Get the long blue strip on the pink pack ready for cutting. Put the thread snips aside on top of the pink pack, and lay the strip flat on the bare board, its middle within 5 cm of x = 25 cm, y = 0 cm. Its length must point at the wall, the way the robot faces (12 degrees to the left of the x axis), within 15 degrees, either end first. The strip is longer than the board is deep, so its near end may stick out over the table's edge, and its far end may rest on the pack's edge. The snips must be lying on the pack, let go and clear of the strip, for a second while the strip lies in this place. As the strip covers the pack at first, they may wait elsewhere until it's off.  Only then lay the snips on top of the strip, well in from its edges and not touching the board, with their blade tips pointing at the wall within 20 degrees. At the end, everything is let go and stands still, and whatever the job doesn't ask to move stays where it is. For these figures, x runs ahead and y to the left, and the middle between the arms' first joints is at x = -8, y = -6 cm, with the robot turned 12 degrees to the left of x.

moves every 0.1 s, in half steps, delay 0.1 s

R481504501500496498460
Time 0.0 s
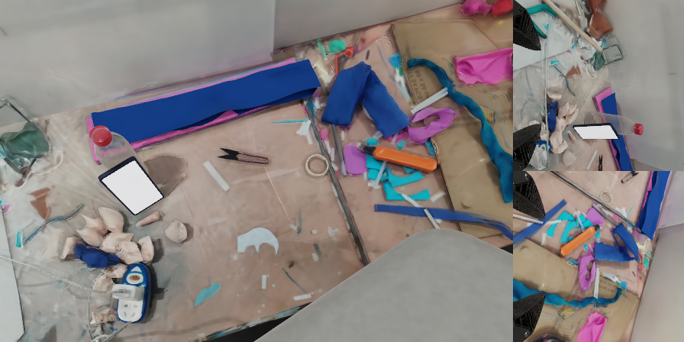C571 R609663313465582546580500560093e621642215 L394663251506558581600502490092e460646155

R460510504499492496460
R424518508498484493460e526484519
R401524510496478491465e534480536
R379530506495472488479
R369532510497470489488
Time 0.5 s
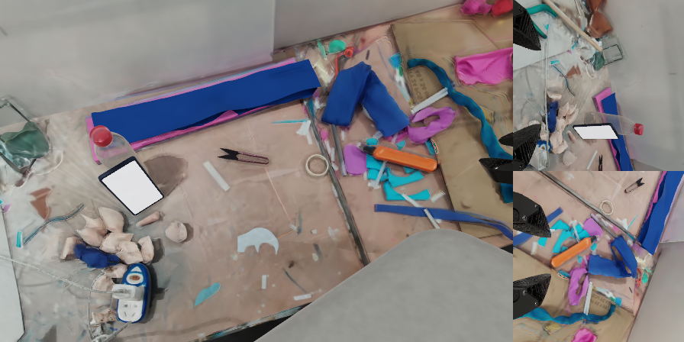C571 R597667315465584542574497567049e624640219 L394663251506558581600502490092e460646155

R365532511497470489495
R367530512497470489500
R367530514497470489500
R359536512495470488500
R357536511495470488500
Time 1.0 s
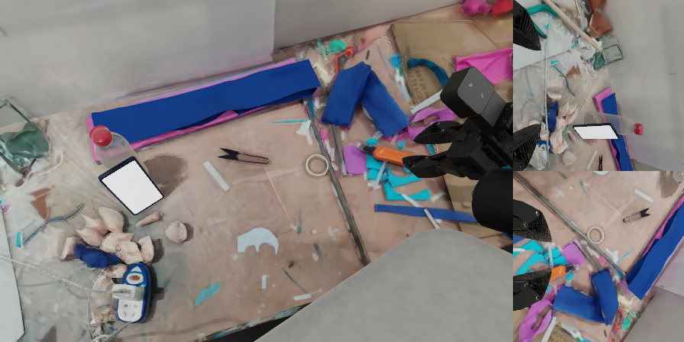C571 R563675319466589531554492584037e620643244 L394663251506558581600502490092e460646155

R365532513497472489500
R369532514498470491500
R419518508500482494500
R472502505500494498500
hold
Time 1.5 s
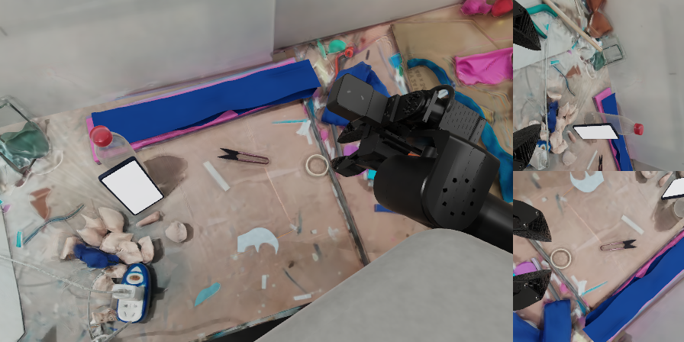C571 R536682321466591522535490593037e605646262 L394663251506558581600502490092e460646155

hold
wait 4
R500502500e501498502
R497506503500498498500e499498506
R490510506e494498509
R483516508499496498500e490498514
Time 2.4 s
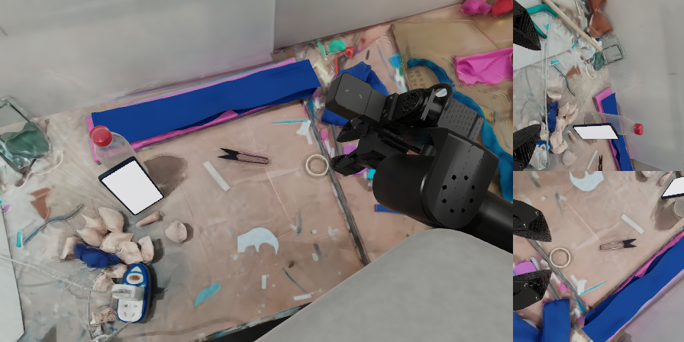C571 R536682322466592522535490593037e605646262 L394663251506558581600502490092e460646155

R477520509497494497500e485496517
R472524512497492497500e482496520
R466528512497492497500e482496522
R464528513497492497500e479494526
R459530514499490498500e477492527
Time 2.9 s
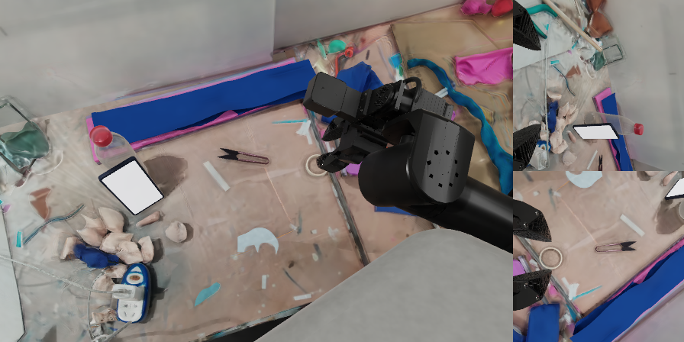C571 R529688325468593518530492595037e601644268 L394663251506558581600502490092e460646155

R455532513499490498500e476490529
R452534511497490497500e473488532
R451532512499490496500e470484536
R452532511499490496500e470482536
R450530508499490498500e471482534
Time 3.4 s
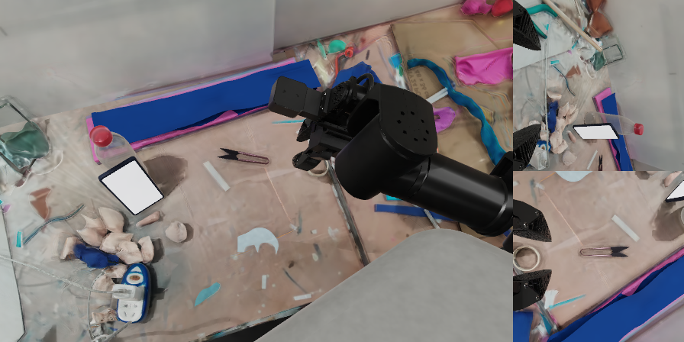C571 R518697328469594513522493597037e595641275 L394663251506558581600502490092e460646155

R450528508499492498500e471480534
R453526507500494498500e470478536
R455524505500494498500e471476534
R460520504501496496500e471474534
R462516503e469472533
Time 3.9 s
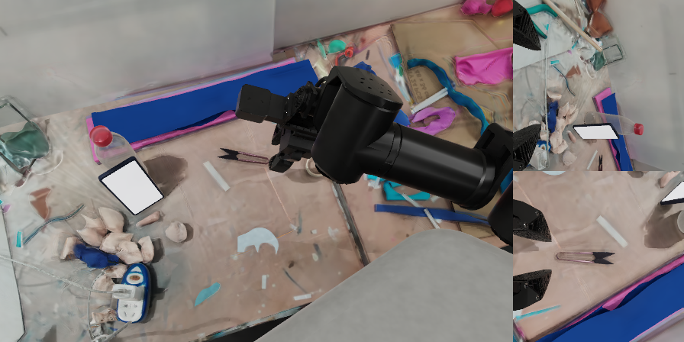C571 R507704329470595510516494598037e588636283 L394663251506558581600502490092e460646155

R464512503e472472530
R470510505500498498500e474472529
R474508506501500496500e473472526
R476504504e473472524
R480500505503502497500e478472521
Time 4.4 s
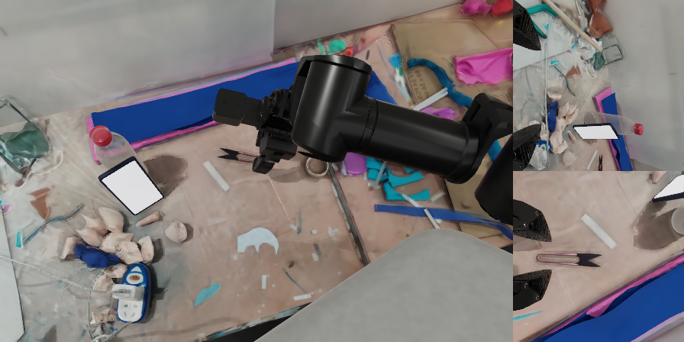C571 R500707330472595511516494599037e583630290 L394663251506558581600502490092e460646155

R486500507503504497500e481474520
R486498507503504497500e481476518
R490496508503504497500e484480515
R490496506e487482511
R493498504500504498500e490486508
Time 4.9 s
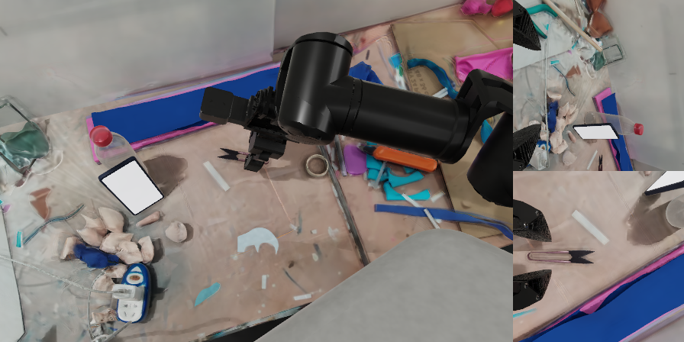C571 R496707331475596513519492598037e578624295 L394663251506558581600502490092e460646155

R497498503e492490506
Re497494503
Re500498502
hold
hold
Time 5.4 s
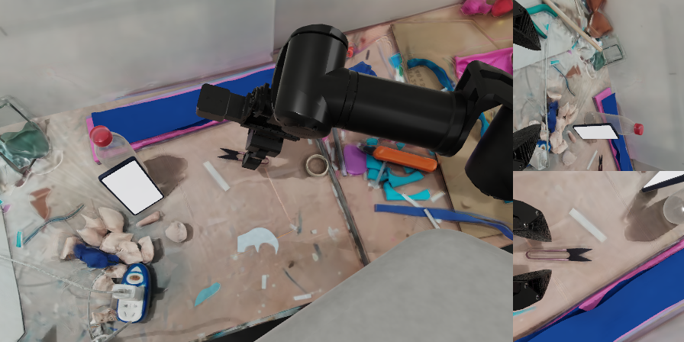C571 R496707332476596514521491597037e576622296 L394663251506558581600502490092e460646155

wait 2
R493514502
R489526503
R489538503
R487544503
R491538502
R492530500
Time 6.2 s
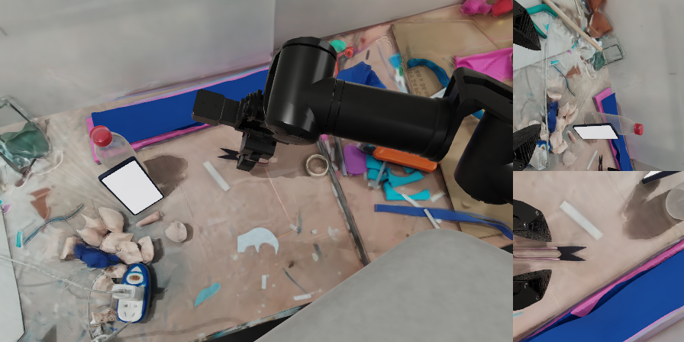C571 R493714334476596514521491597037e573623295 L394663251506558581600502490092e460646155

R496516501
R499506496e501494504
Re505492505
R503500503
R503500503
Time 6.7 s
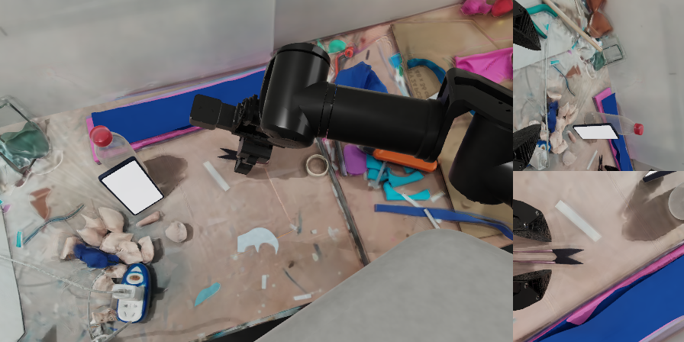C571 R491717333476596514521491597037e571623295 L394663251506558581600502490092e460646155

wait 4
R500502500
R500504500
R500506500
R500508500
R500508500
R499508498
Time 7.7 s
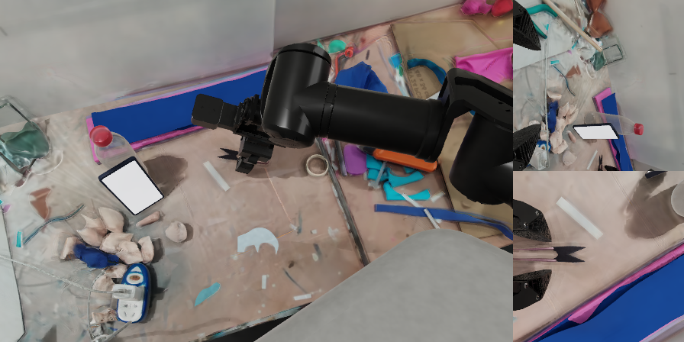C571 R492717334476596514521491597037e571623295 L394663251506558581600502490092e460646155

R497508497
R497508497
R499506498
R499506498
R498508500
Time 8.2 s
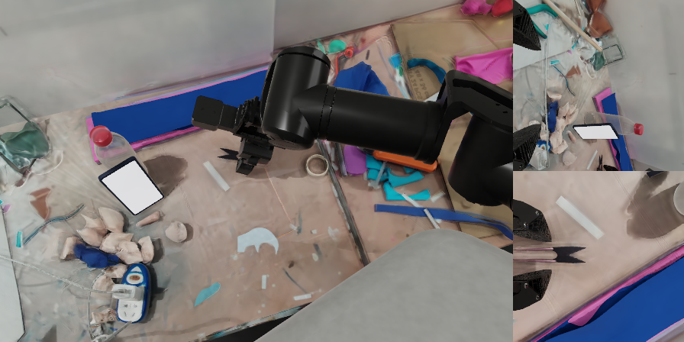C571 R492719334476596514521491597037e571623295 L394663251506558581600502490092e460646155

R498508500
R500500500
R500500500
hold
hold
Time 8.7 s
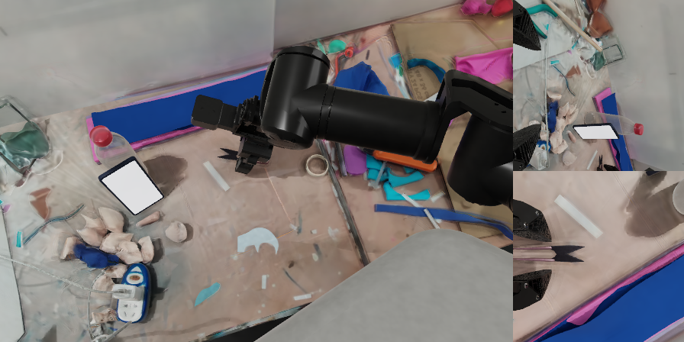C571 R492719334476596514521491597037e570623295 L394663251506558581600502490092e460646155

hold
hold
R498500500500500500463
R500500500500500502463
R502502500500500500472
R502502500500500500488
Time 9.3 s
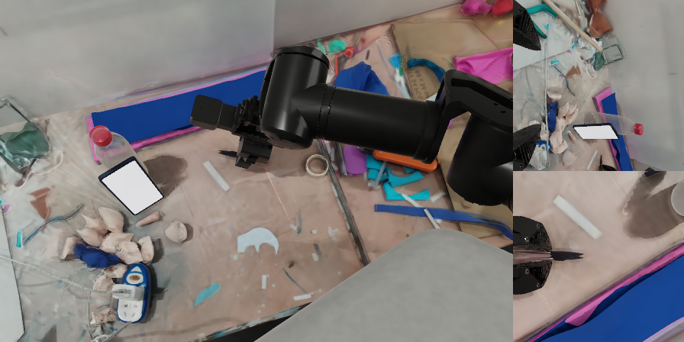C571 R491719334476596514521491597013e570623295 L394663251506558581600502490092e460646155

R500502500500500500488
R500502500500500500488
R502490500
R502480499
R516460508502494500490
R529446518501488502490
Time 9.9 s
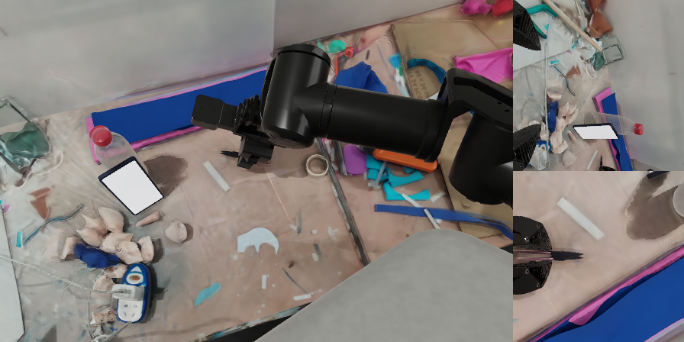C571 R493717334476596513520492598013e572622296 L394663251506558581600502490092e460646155

R568464532502476500490
R591486540502466500490
R590520535503472497490
R562540524502482499490
R526540504500490500490
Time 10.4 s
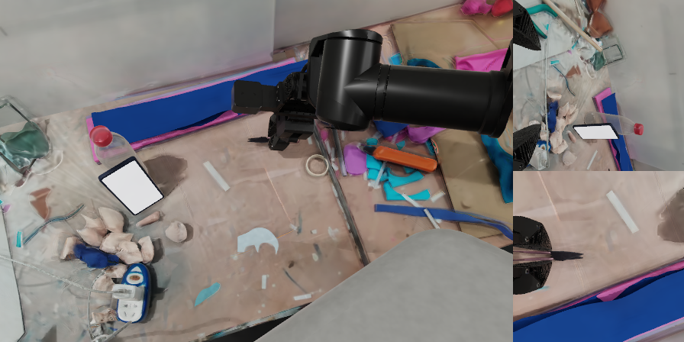C571 R508712340473596509501491600013e587613299 L394663251506558581600502490092e460646155

R516532504
R498514500
R497504497
hold
hold
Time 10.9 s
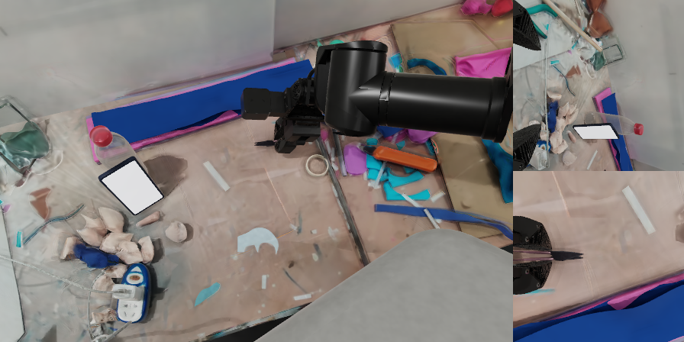C571 R511719341473596508497491600013e588614299 L394663251506558581600502490092e460646155

R498500500500500500528
R498500500500500500528
R498500500500500500524
R499500498498500500510
hold
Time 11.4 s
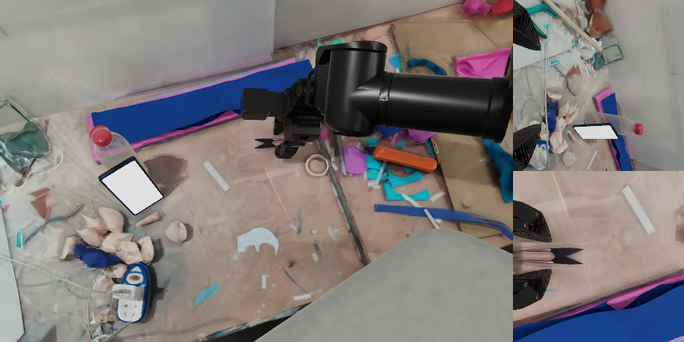C571 R511719341473596508496491600037e588614299 L394663251506558581600502490092e460646155

hold
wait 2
R500484500
R500470500
R490442506
R485424511
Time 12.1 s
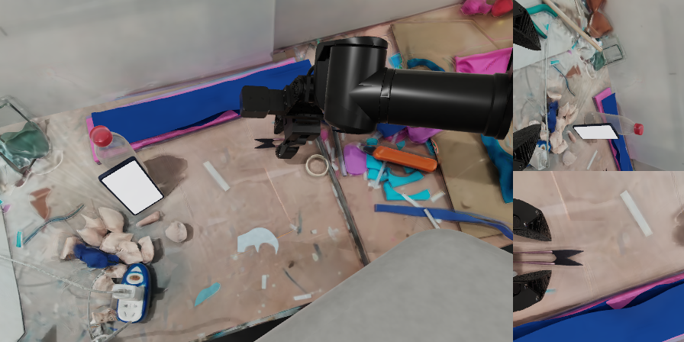C571 R511715341474596507497492600039e588612299 L394663251506558581600502490092e460646155

R474418514
R473422516
R479452509
R488480505
hold
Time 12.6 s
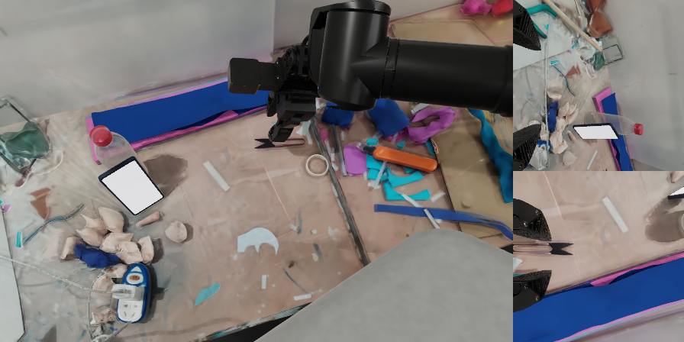C571 R507700343473596508497491600039e587606302 L394663251506558581600502490092e460646155

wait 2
R483498508503496503500e494502500
R447490530511486507500e470504503
R410482545516476508500e443506504
R395478548519470507500e429506503
R406478538517470504500e434504502
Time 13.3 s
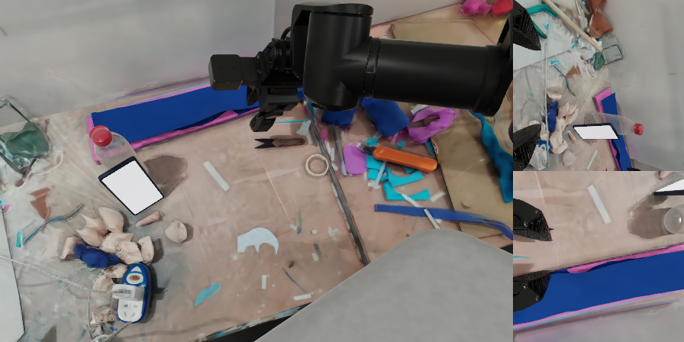C571 R494697349468594512485483597039e581606302 L394663251506558581600502490092e460646155

R440488524512480501500e455502499
R477496511506492500500e480500499
R497500503
hold
hold
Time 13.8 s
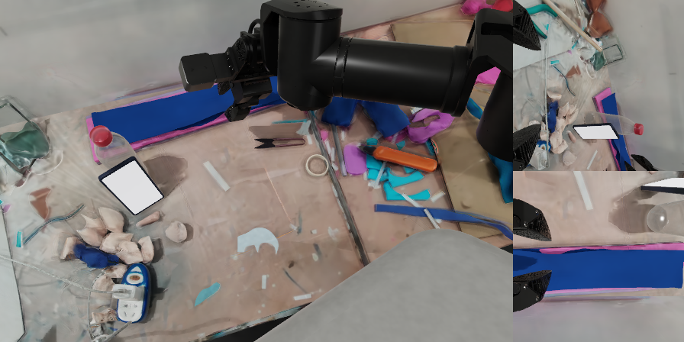C571 R484695353465593514473476593039e573607302 L394663251506558581600502490092e460646155

hold
R495512505
R488526505
R485542502
R485548502
R484548504
R484548504
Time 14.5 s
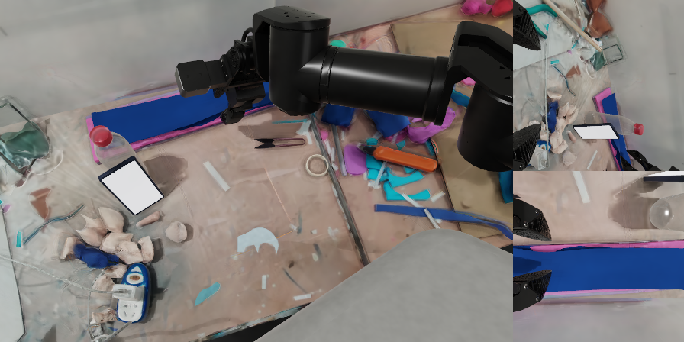C571 R480702355465592515473475593039e567610301 L394663251506558581600502490092e460646155

R487540503
R491534502
R495518503
R498508500
hold
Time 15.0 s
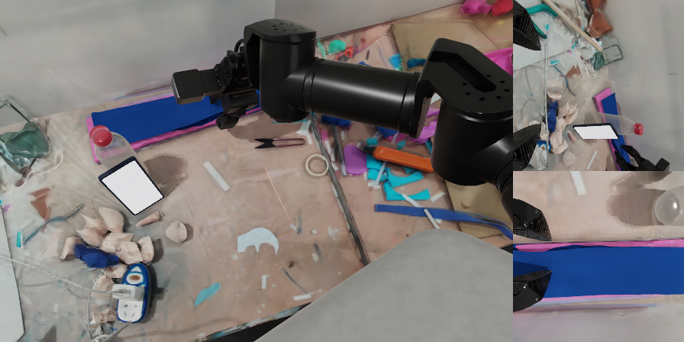C571 R478710356465592515473475593039e561614298 L394663251506558581600502490092e460646155

hold
hold
R499500498500500500461
R500500498500500500461
R500500498500500500470
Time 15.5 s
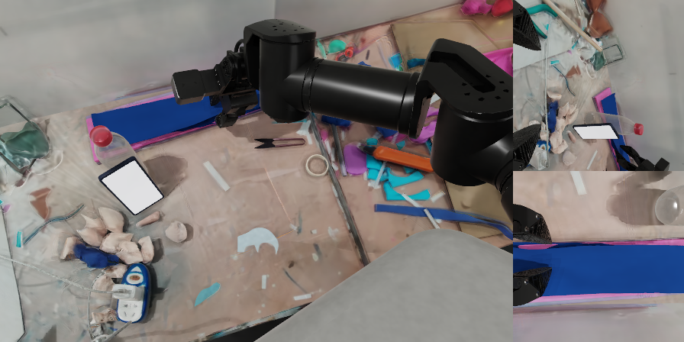C571 R478710356465592515473475593022e561614298 L394663251506558581600502490092e460646155

R502502500500500500488
R501502502500500500492
R501500502500500500492
R500500500500500500492
R500484498
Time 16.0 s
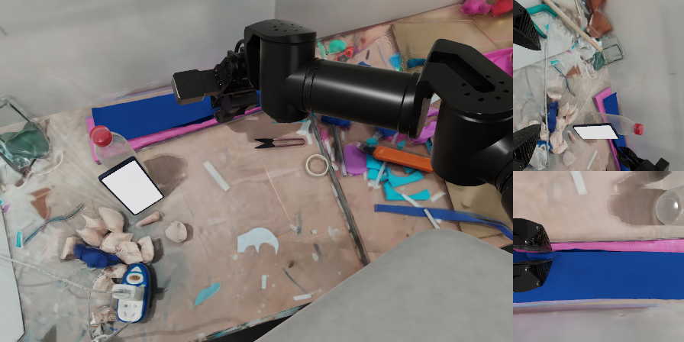C571 R478710356465592515473475593009e561614298 L394663251506558581600502490092e460646155

R502470499
R514438495500506502492
R526416488498510501492
R552416466500526502492
R572428442500544502492
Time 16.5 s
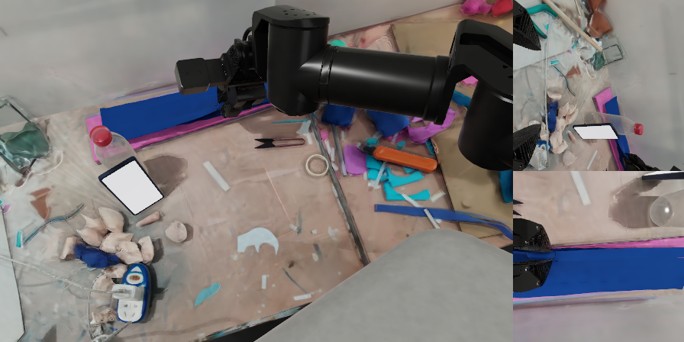C571 R482701354467593515477477595009e568610301 L394663251506558581600502490092e460646155

R567450414495550503492
R549462405495554505492
R526478399492556506492
R508488395492558508492
R511488391493570504492
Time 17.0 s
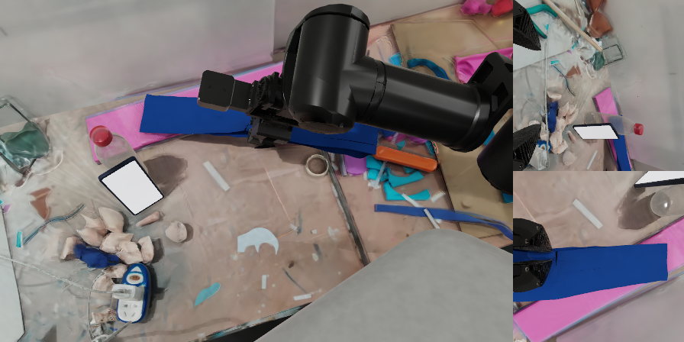C571 R498690335476593527521478595009e580621296 L394663251506558581600502490092e460646155

R514486365491584504492e513552466
R507484341489598503492e522552462
R519488325484612498492e530518487
R539516312478622490492e519486507
R558548304471620482492e492460525
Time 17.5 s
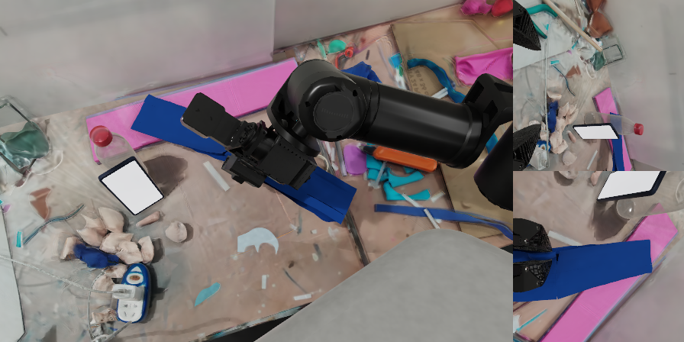C571 R487687319472589536556485581009e581625294 L394663251506558581600502490092e460646155

R563584318472608479492e465466522
R562610330476598480492e444488509
R557624364482570483492e447502499
R550626399487544486492e459512492
R533602444494518490492e469512490
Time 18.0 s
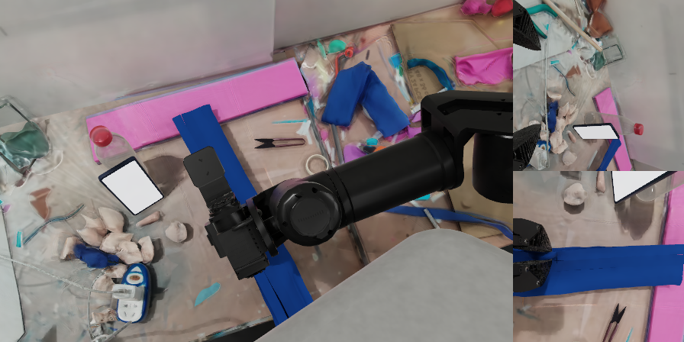C571 R488698295492594533590493543009e576623295 L394663251506558581600502490092e460646155

R507564479
R493538496
R493532494
R497518497e485496500
R499506498e488492505
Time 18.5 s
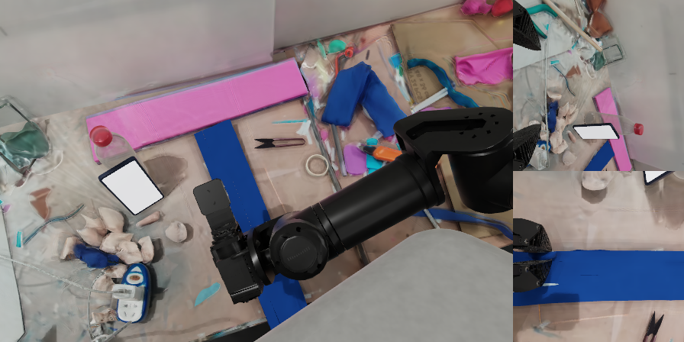C571 R491715286498595531593490536009e571626293 L394663251506558581600502490092e460646155

hold
hold
hold
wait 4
R500500502500500500529
R500500502500500500529
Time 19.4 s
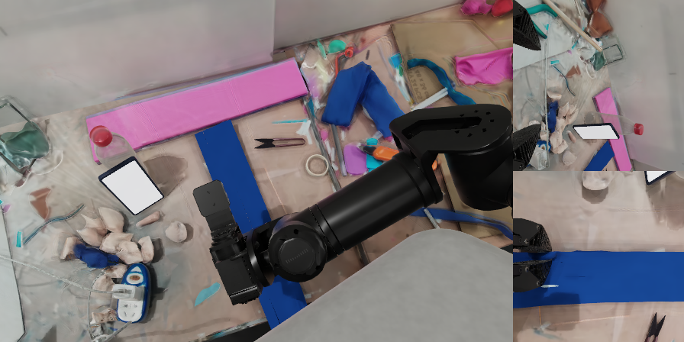C571 R491715286499595531593490536009e569625293 L394663251506558581600502490092e460646155

R500500500500500500524
R500500500500500500510
hold
hold
hold
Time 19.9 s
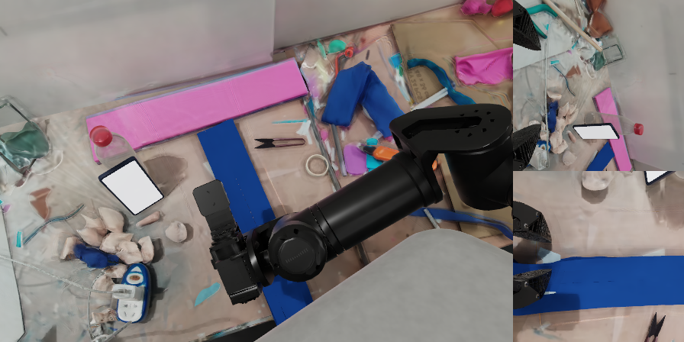C571 R491715286498595531593490536035e569625294 L394663251506558581600502490092e460646155

hold
R494484499
R487468495
R488434499
R495410503
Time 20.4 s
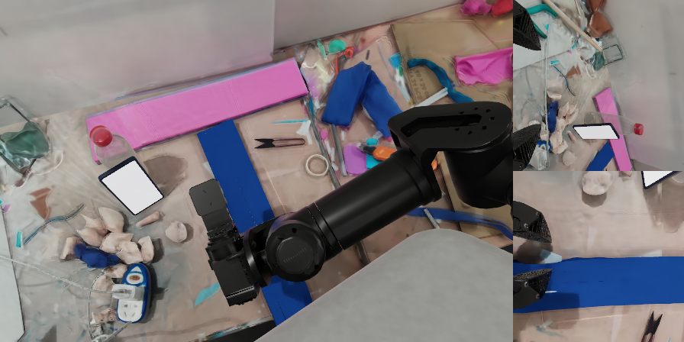C571 R490711286499595531593489536035e570622295 L394663251506558581600502490092e460646155

R516424543501478502500e529410549
R533450574500454502500e552382554
R553474608505448497500
R549488607502450499500
R550498605502450499500
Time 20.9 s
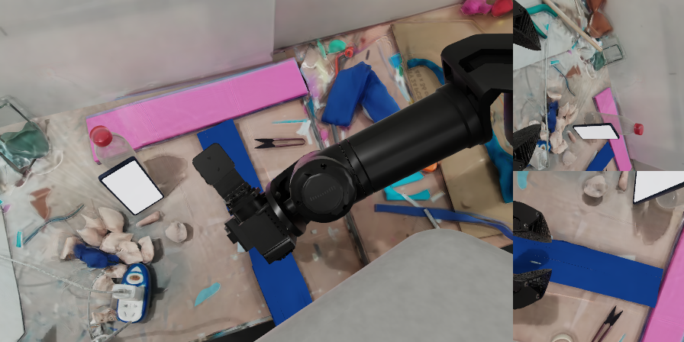C571 R496699298489596527576491565035e578603303 L394663251506558581600502490092e460646155

R551498608502450499500
R552498604502448499500
R552498606502450499500
R552498604502450499500
R553498602502448499500
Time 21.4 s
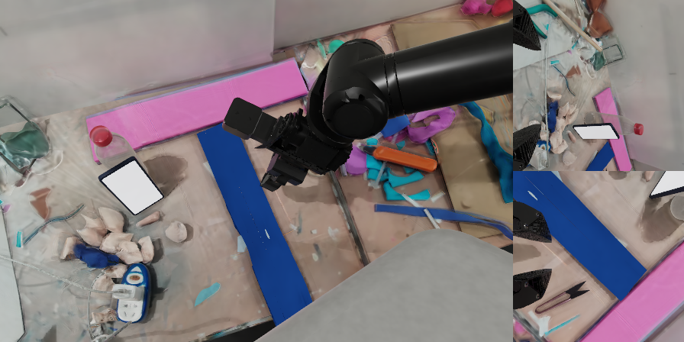C571 R506699319478596519540492591035e587589305 L394663251506558581600502490092e460646155

R545512592501454496500
R537528582501460496500
R517542548500478498500
R506550524500494498500
R496534501
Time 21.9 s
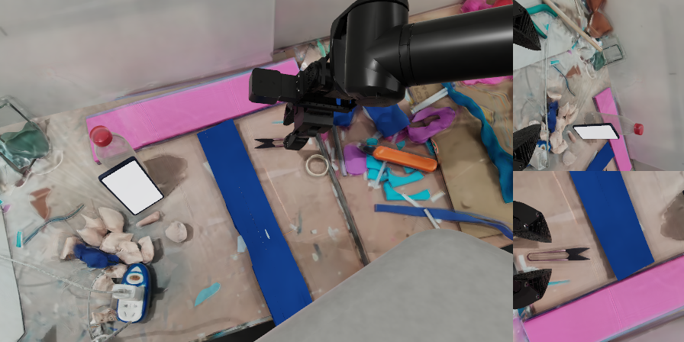C571 R515704340473596510504490599035e587585305 L394663251506558581600502490092e460646155

R500514498
R502500500
hold
R497514503500498500500
R495530505500496500500
R493544504500494498500
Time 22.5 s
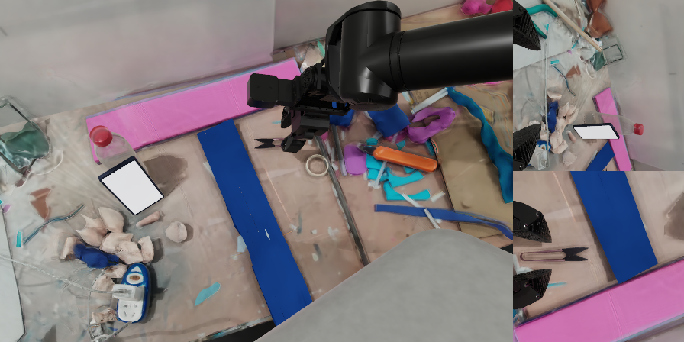C571 R514709341473596509502491600035e584589306 L394663251506558581600502490092e460646155

R493548504500494498500
R493542502
R498534501500496500500
R498518500
R500508500
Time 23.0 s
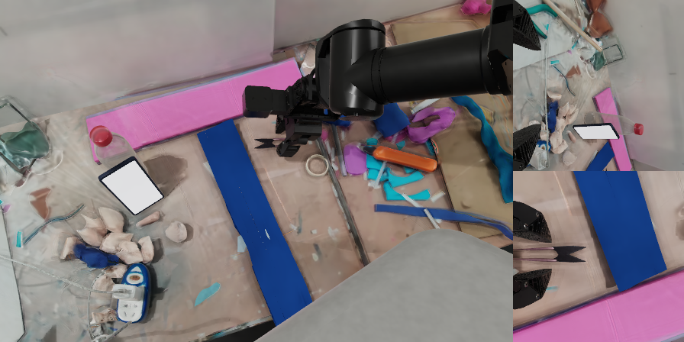C571 R512718342473596509498490600035e580595305 L394663251506558581600502490092e460646155

hold
hold
hold
hold
R500500498500500500464
R500500498500500500464
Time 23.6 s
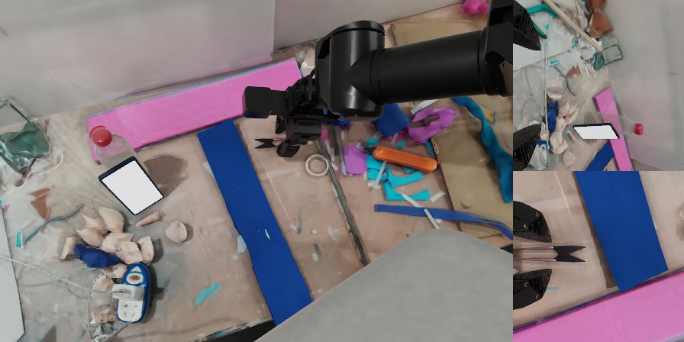C571 R512719342473596509498490600032e579596305 L394663251506558581600502490092e460646155

R502502499500500500472
R502502500500500500488
R502500500500500500488
R502500499500500500488
R502486499
R502472499
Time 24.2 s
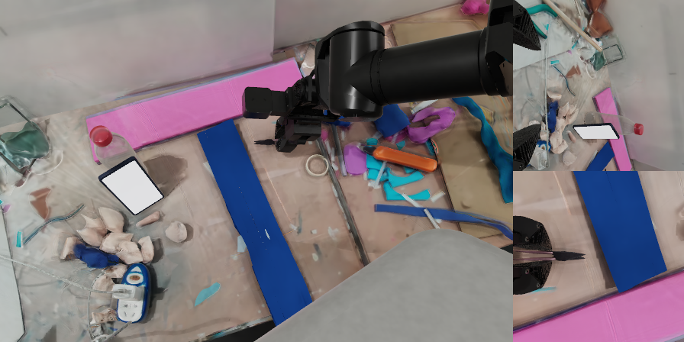C571 R512719342473596509497490599013e579595305 L394663251506558581600502490092e460646155

R495438511
R491412518502498500490
R476420562506488501490
R464444600508480502490
R465478621510478501490
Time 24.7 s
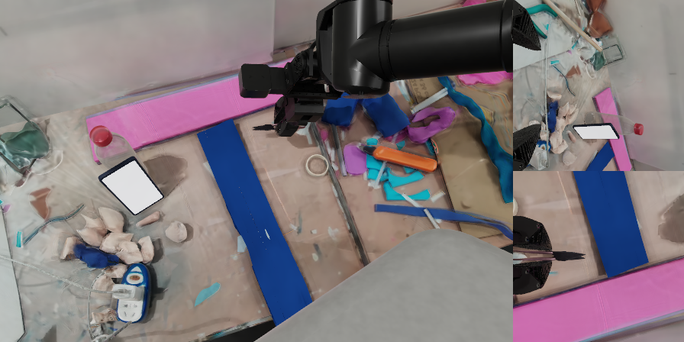C571 R510705348473596507491490599013e579588306 L394663251506558581600502490092e460646155

R467498622510478501490
R481530584506486500490e437576486
R493548554504494499490e448584478
R491550518
R490536506
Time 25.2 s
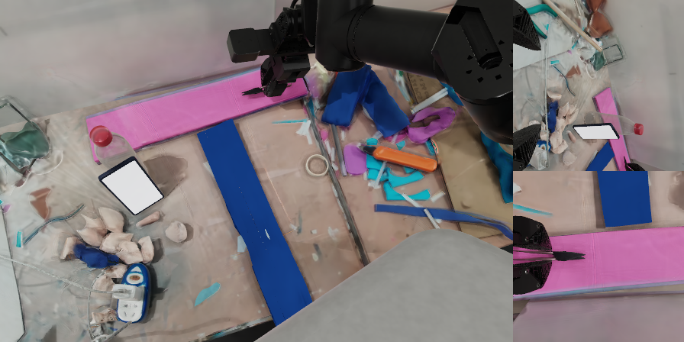C571 R505709369472596509477485596013e564600303 L394663251506558581600502491092e460646155

R495516503
R495502503
R495498503
R496496501
R496496501
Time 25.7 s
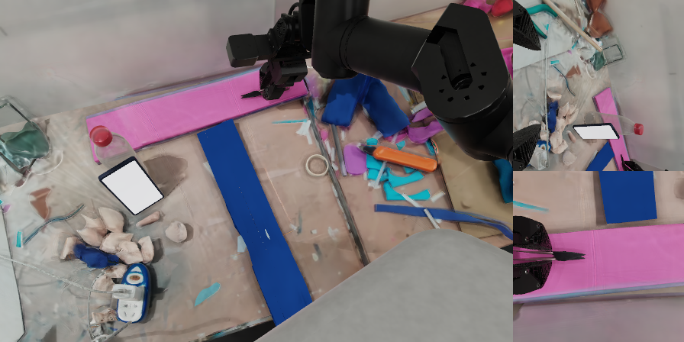C571 R504713370472596509477485596013e561605301 L394663251506558581600502491092e460646155

R496496501
R498498501
hold
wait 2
R498500500500500502522
R498500500500500502522
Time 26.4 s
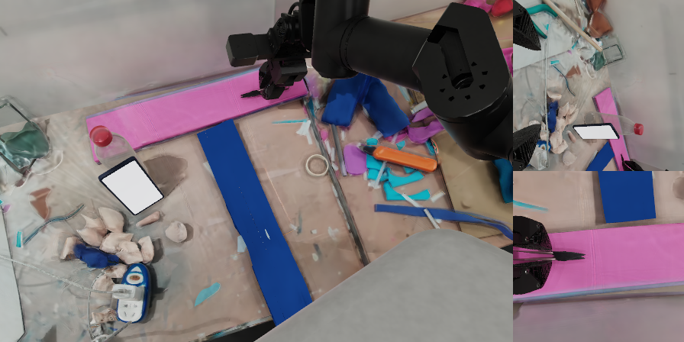C571 R504712370471595509477484596014e561605301 L394663251506558581600502491092e460646155

R502500500500500500519
R504502501500502500508
R502500500
R502500500
hold
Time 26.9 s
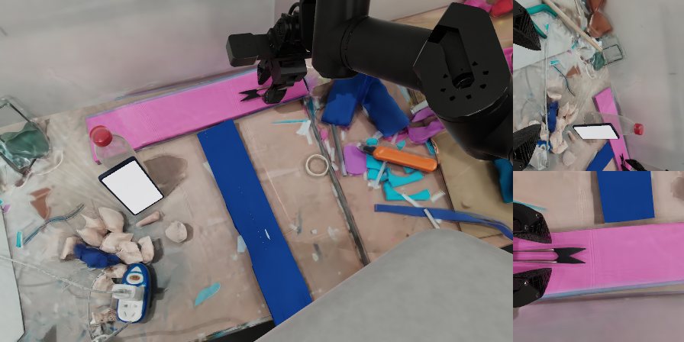C571 R504712370471595509478484596033e562605302 L394663251506558581600502491092e460646155

hold
R507480498
R511460497
R513450499
R509452498
R504472499
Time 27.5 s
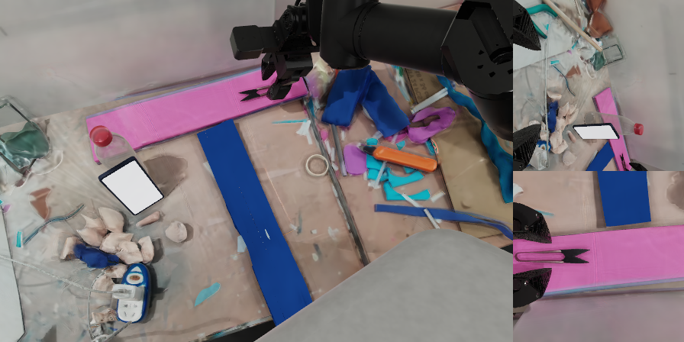C571 R506706369471595509478484596033e567598304 L394663251506558581600502491092e460646155

R501488502
hold
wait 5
R496512501
R491524502
R487538501
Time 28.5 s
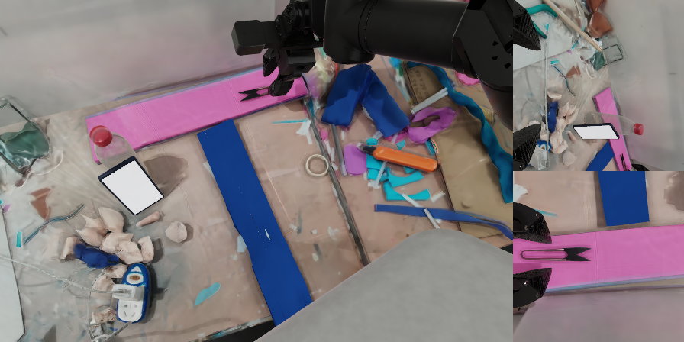C571 R506704370471595509478484596033e568597305 L394663251506558581600502491092e460646155

R485542502
R487534501
R490526499
R496514501
R496506499
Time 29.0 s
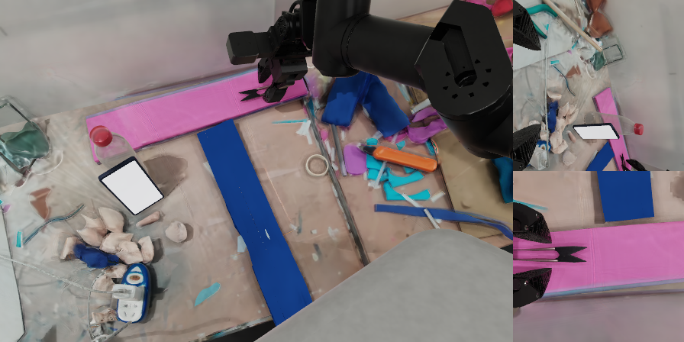C571 R504712370471595509478484596033e561605302 L394663251506558581600502491092e460646155

hold
hold
hold
R498500500500498500466
R498500500500498500466
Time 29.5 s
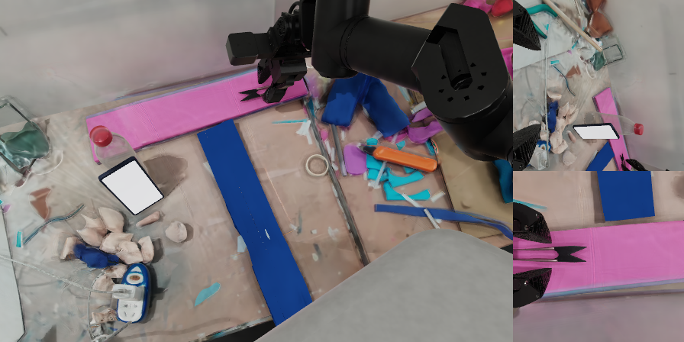C571 R504712370471595509478484596029e561606301 L394663251506558581600502491092e460646155

R500502500500500500475
R500502498500500500488
R500500500500500500488
R500500500500500500488
R500484498
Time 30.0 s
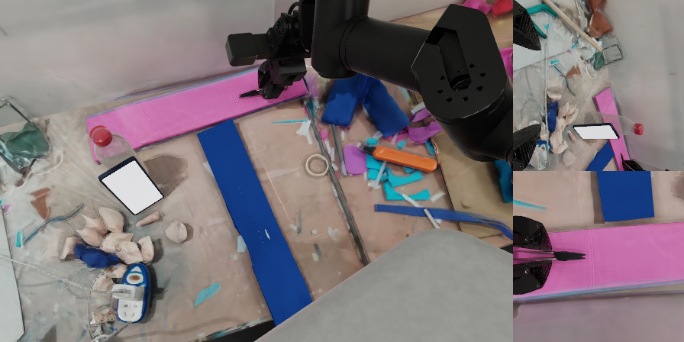C571 R503712370471595509478484596013e561605302 L394663251506558581600502491092e460646155

R501470494
R499442479500510500490
R499424465500520500490
R482442442497536503490
R475472430497550505490
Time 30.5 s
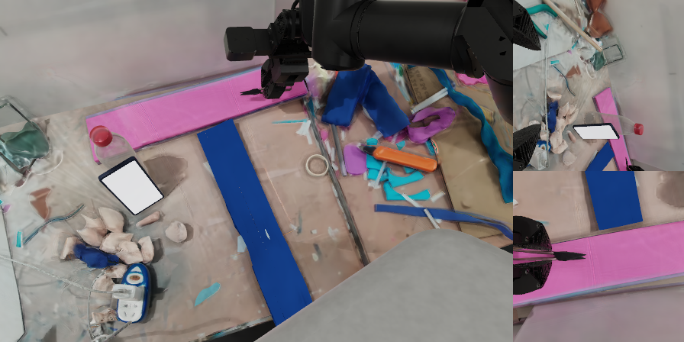C571 R504703365473595512491484598013e569594305 L394663251506558581600502491092e460646155

R470496414495554505490
R470498416495556505490e519538497
R472500416492558506490e517556492
R470502416492560508490
R475504419492558506490
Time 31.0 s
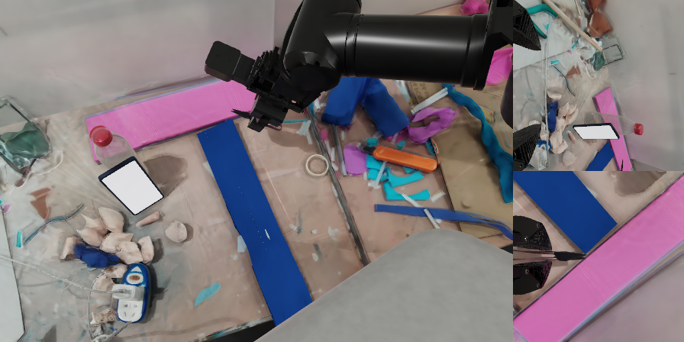C571 R499701346479595523542488590013e575598305 L394663251506558581600502491092e460646155

R478506416493558504490
R479506418493560504490
R478508414493558504490
R482514417493556504490
R480518415491554504490
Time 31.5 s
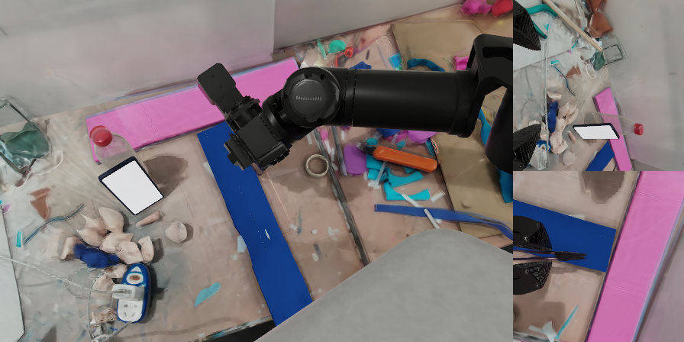C571 R494701329489595528580492559013e578613300 L394663251506558581600502491092e460646155

R485540436493536502490
R488558458495518503490
R500556484498508500490
R504546493
R500522498
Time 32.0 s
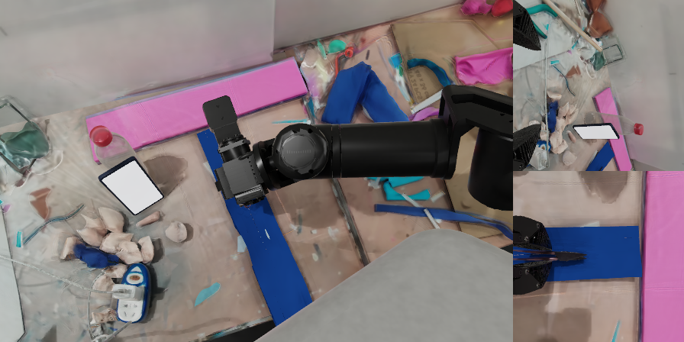C571 R491712317494596526594496534013e576625294 L394663251506558581600502491092e460646155

R502508499
hold
hold
hold
hold
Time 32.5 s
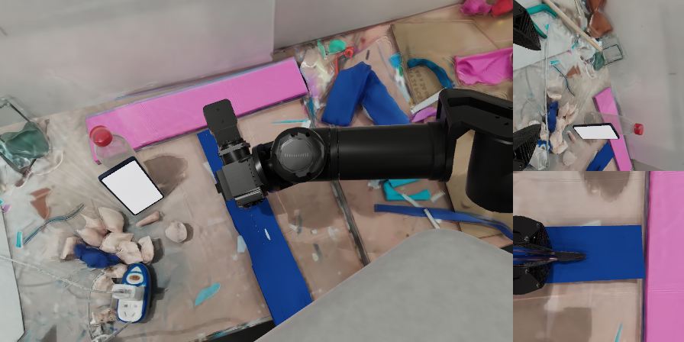C571 R491714317495596526594496534013e576626293 L394663251506558581600502491092e460646155

hold
R502500500500500500526
R500500500500500500526
R500500500500500500522
R502500500500500500509
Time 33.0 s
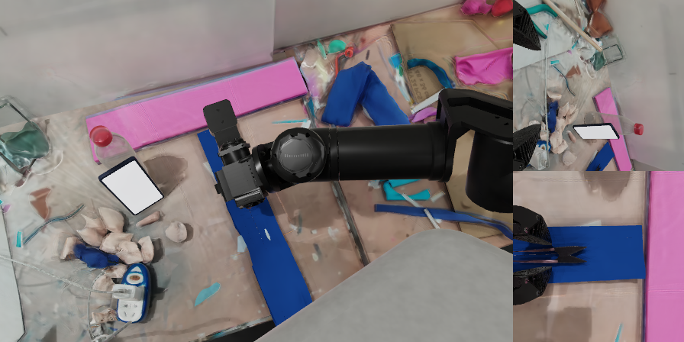C571 R491714317495596526594496534032e576626293 L394663251506558581600502491092e460646155

hold
hold
hold
hold
R500482500
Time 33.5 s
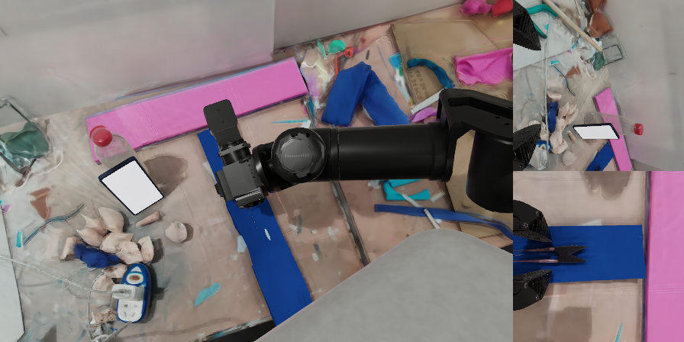C571 R491714317495596526594496534037e576626293 L394663251506558581600502491092e460646155

R500462500
R506430501
R514410501501498502500
R546412497501492504500e568446523
R576420492499486506500e596436518
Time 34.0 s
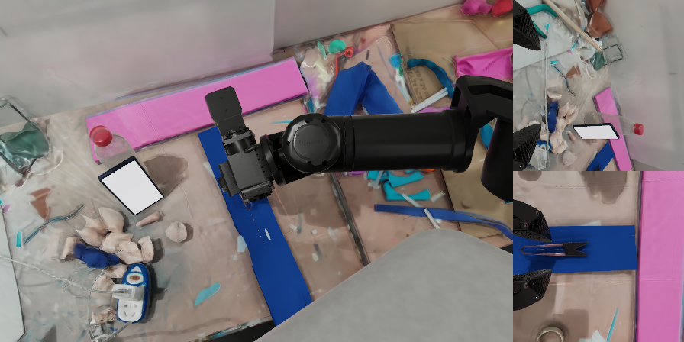C571 R495700315494596526594496535037e582621295 L394663251506558581600502491092e460646155

R592438494500486502500
R584448492501488504500
R560462492501490504500
R542472496500494502500e546460497
R517484498e520470503
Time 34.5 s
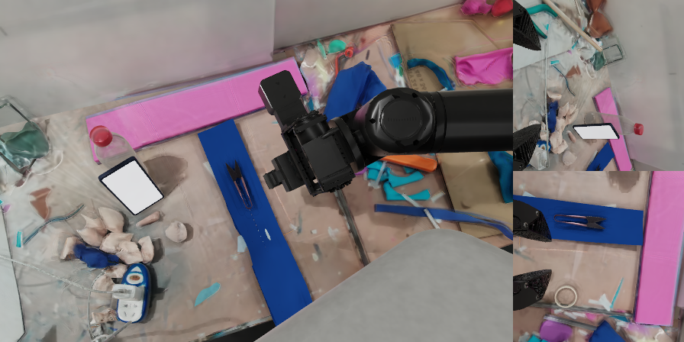C571 R513688314490596525590499544037e603611296 L394663251506558581600502491092e460646155

R507492504
hold
hold
hold
hold
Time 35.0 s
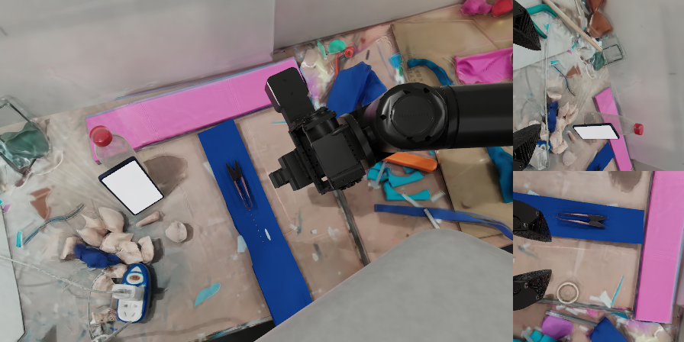C571 R516686313489596524589499545037e606607296 L394663251506558581600502491092e460646155

hold
hold
hold
hold
hold
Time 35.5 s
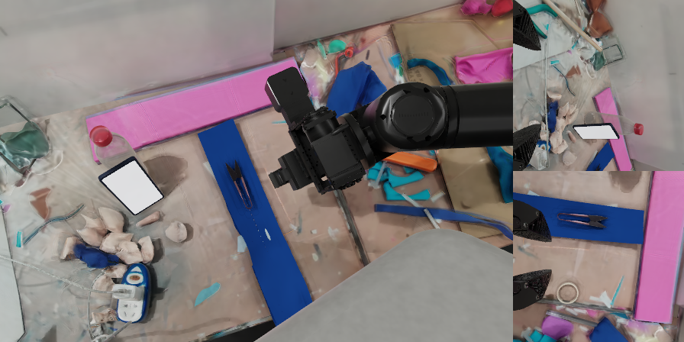C571 R515686313489596524589499545037e606607296 L394663251506558581600502491092e460646155

hold
hold
hold
hold
hold
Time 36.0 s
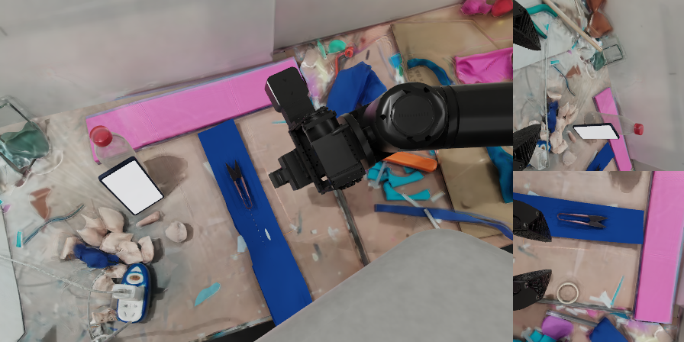C571 R515686313489596524589499545037e606607296 L394663251506558581600502491092e460646155

done
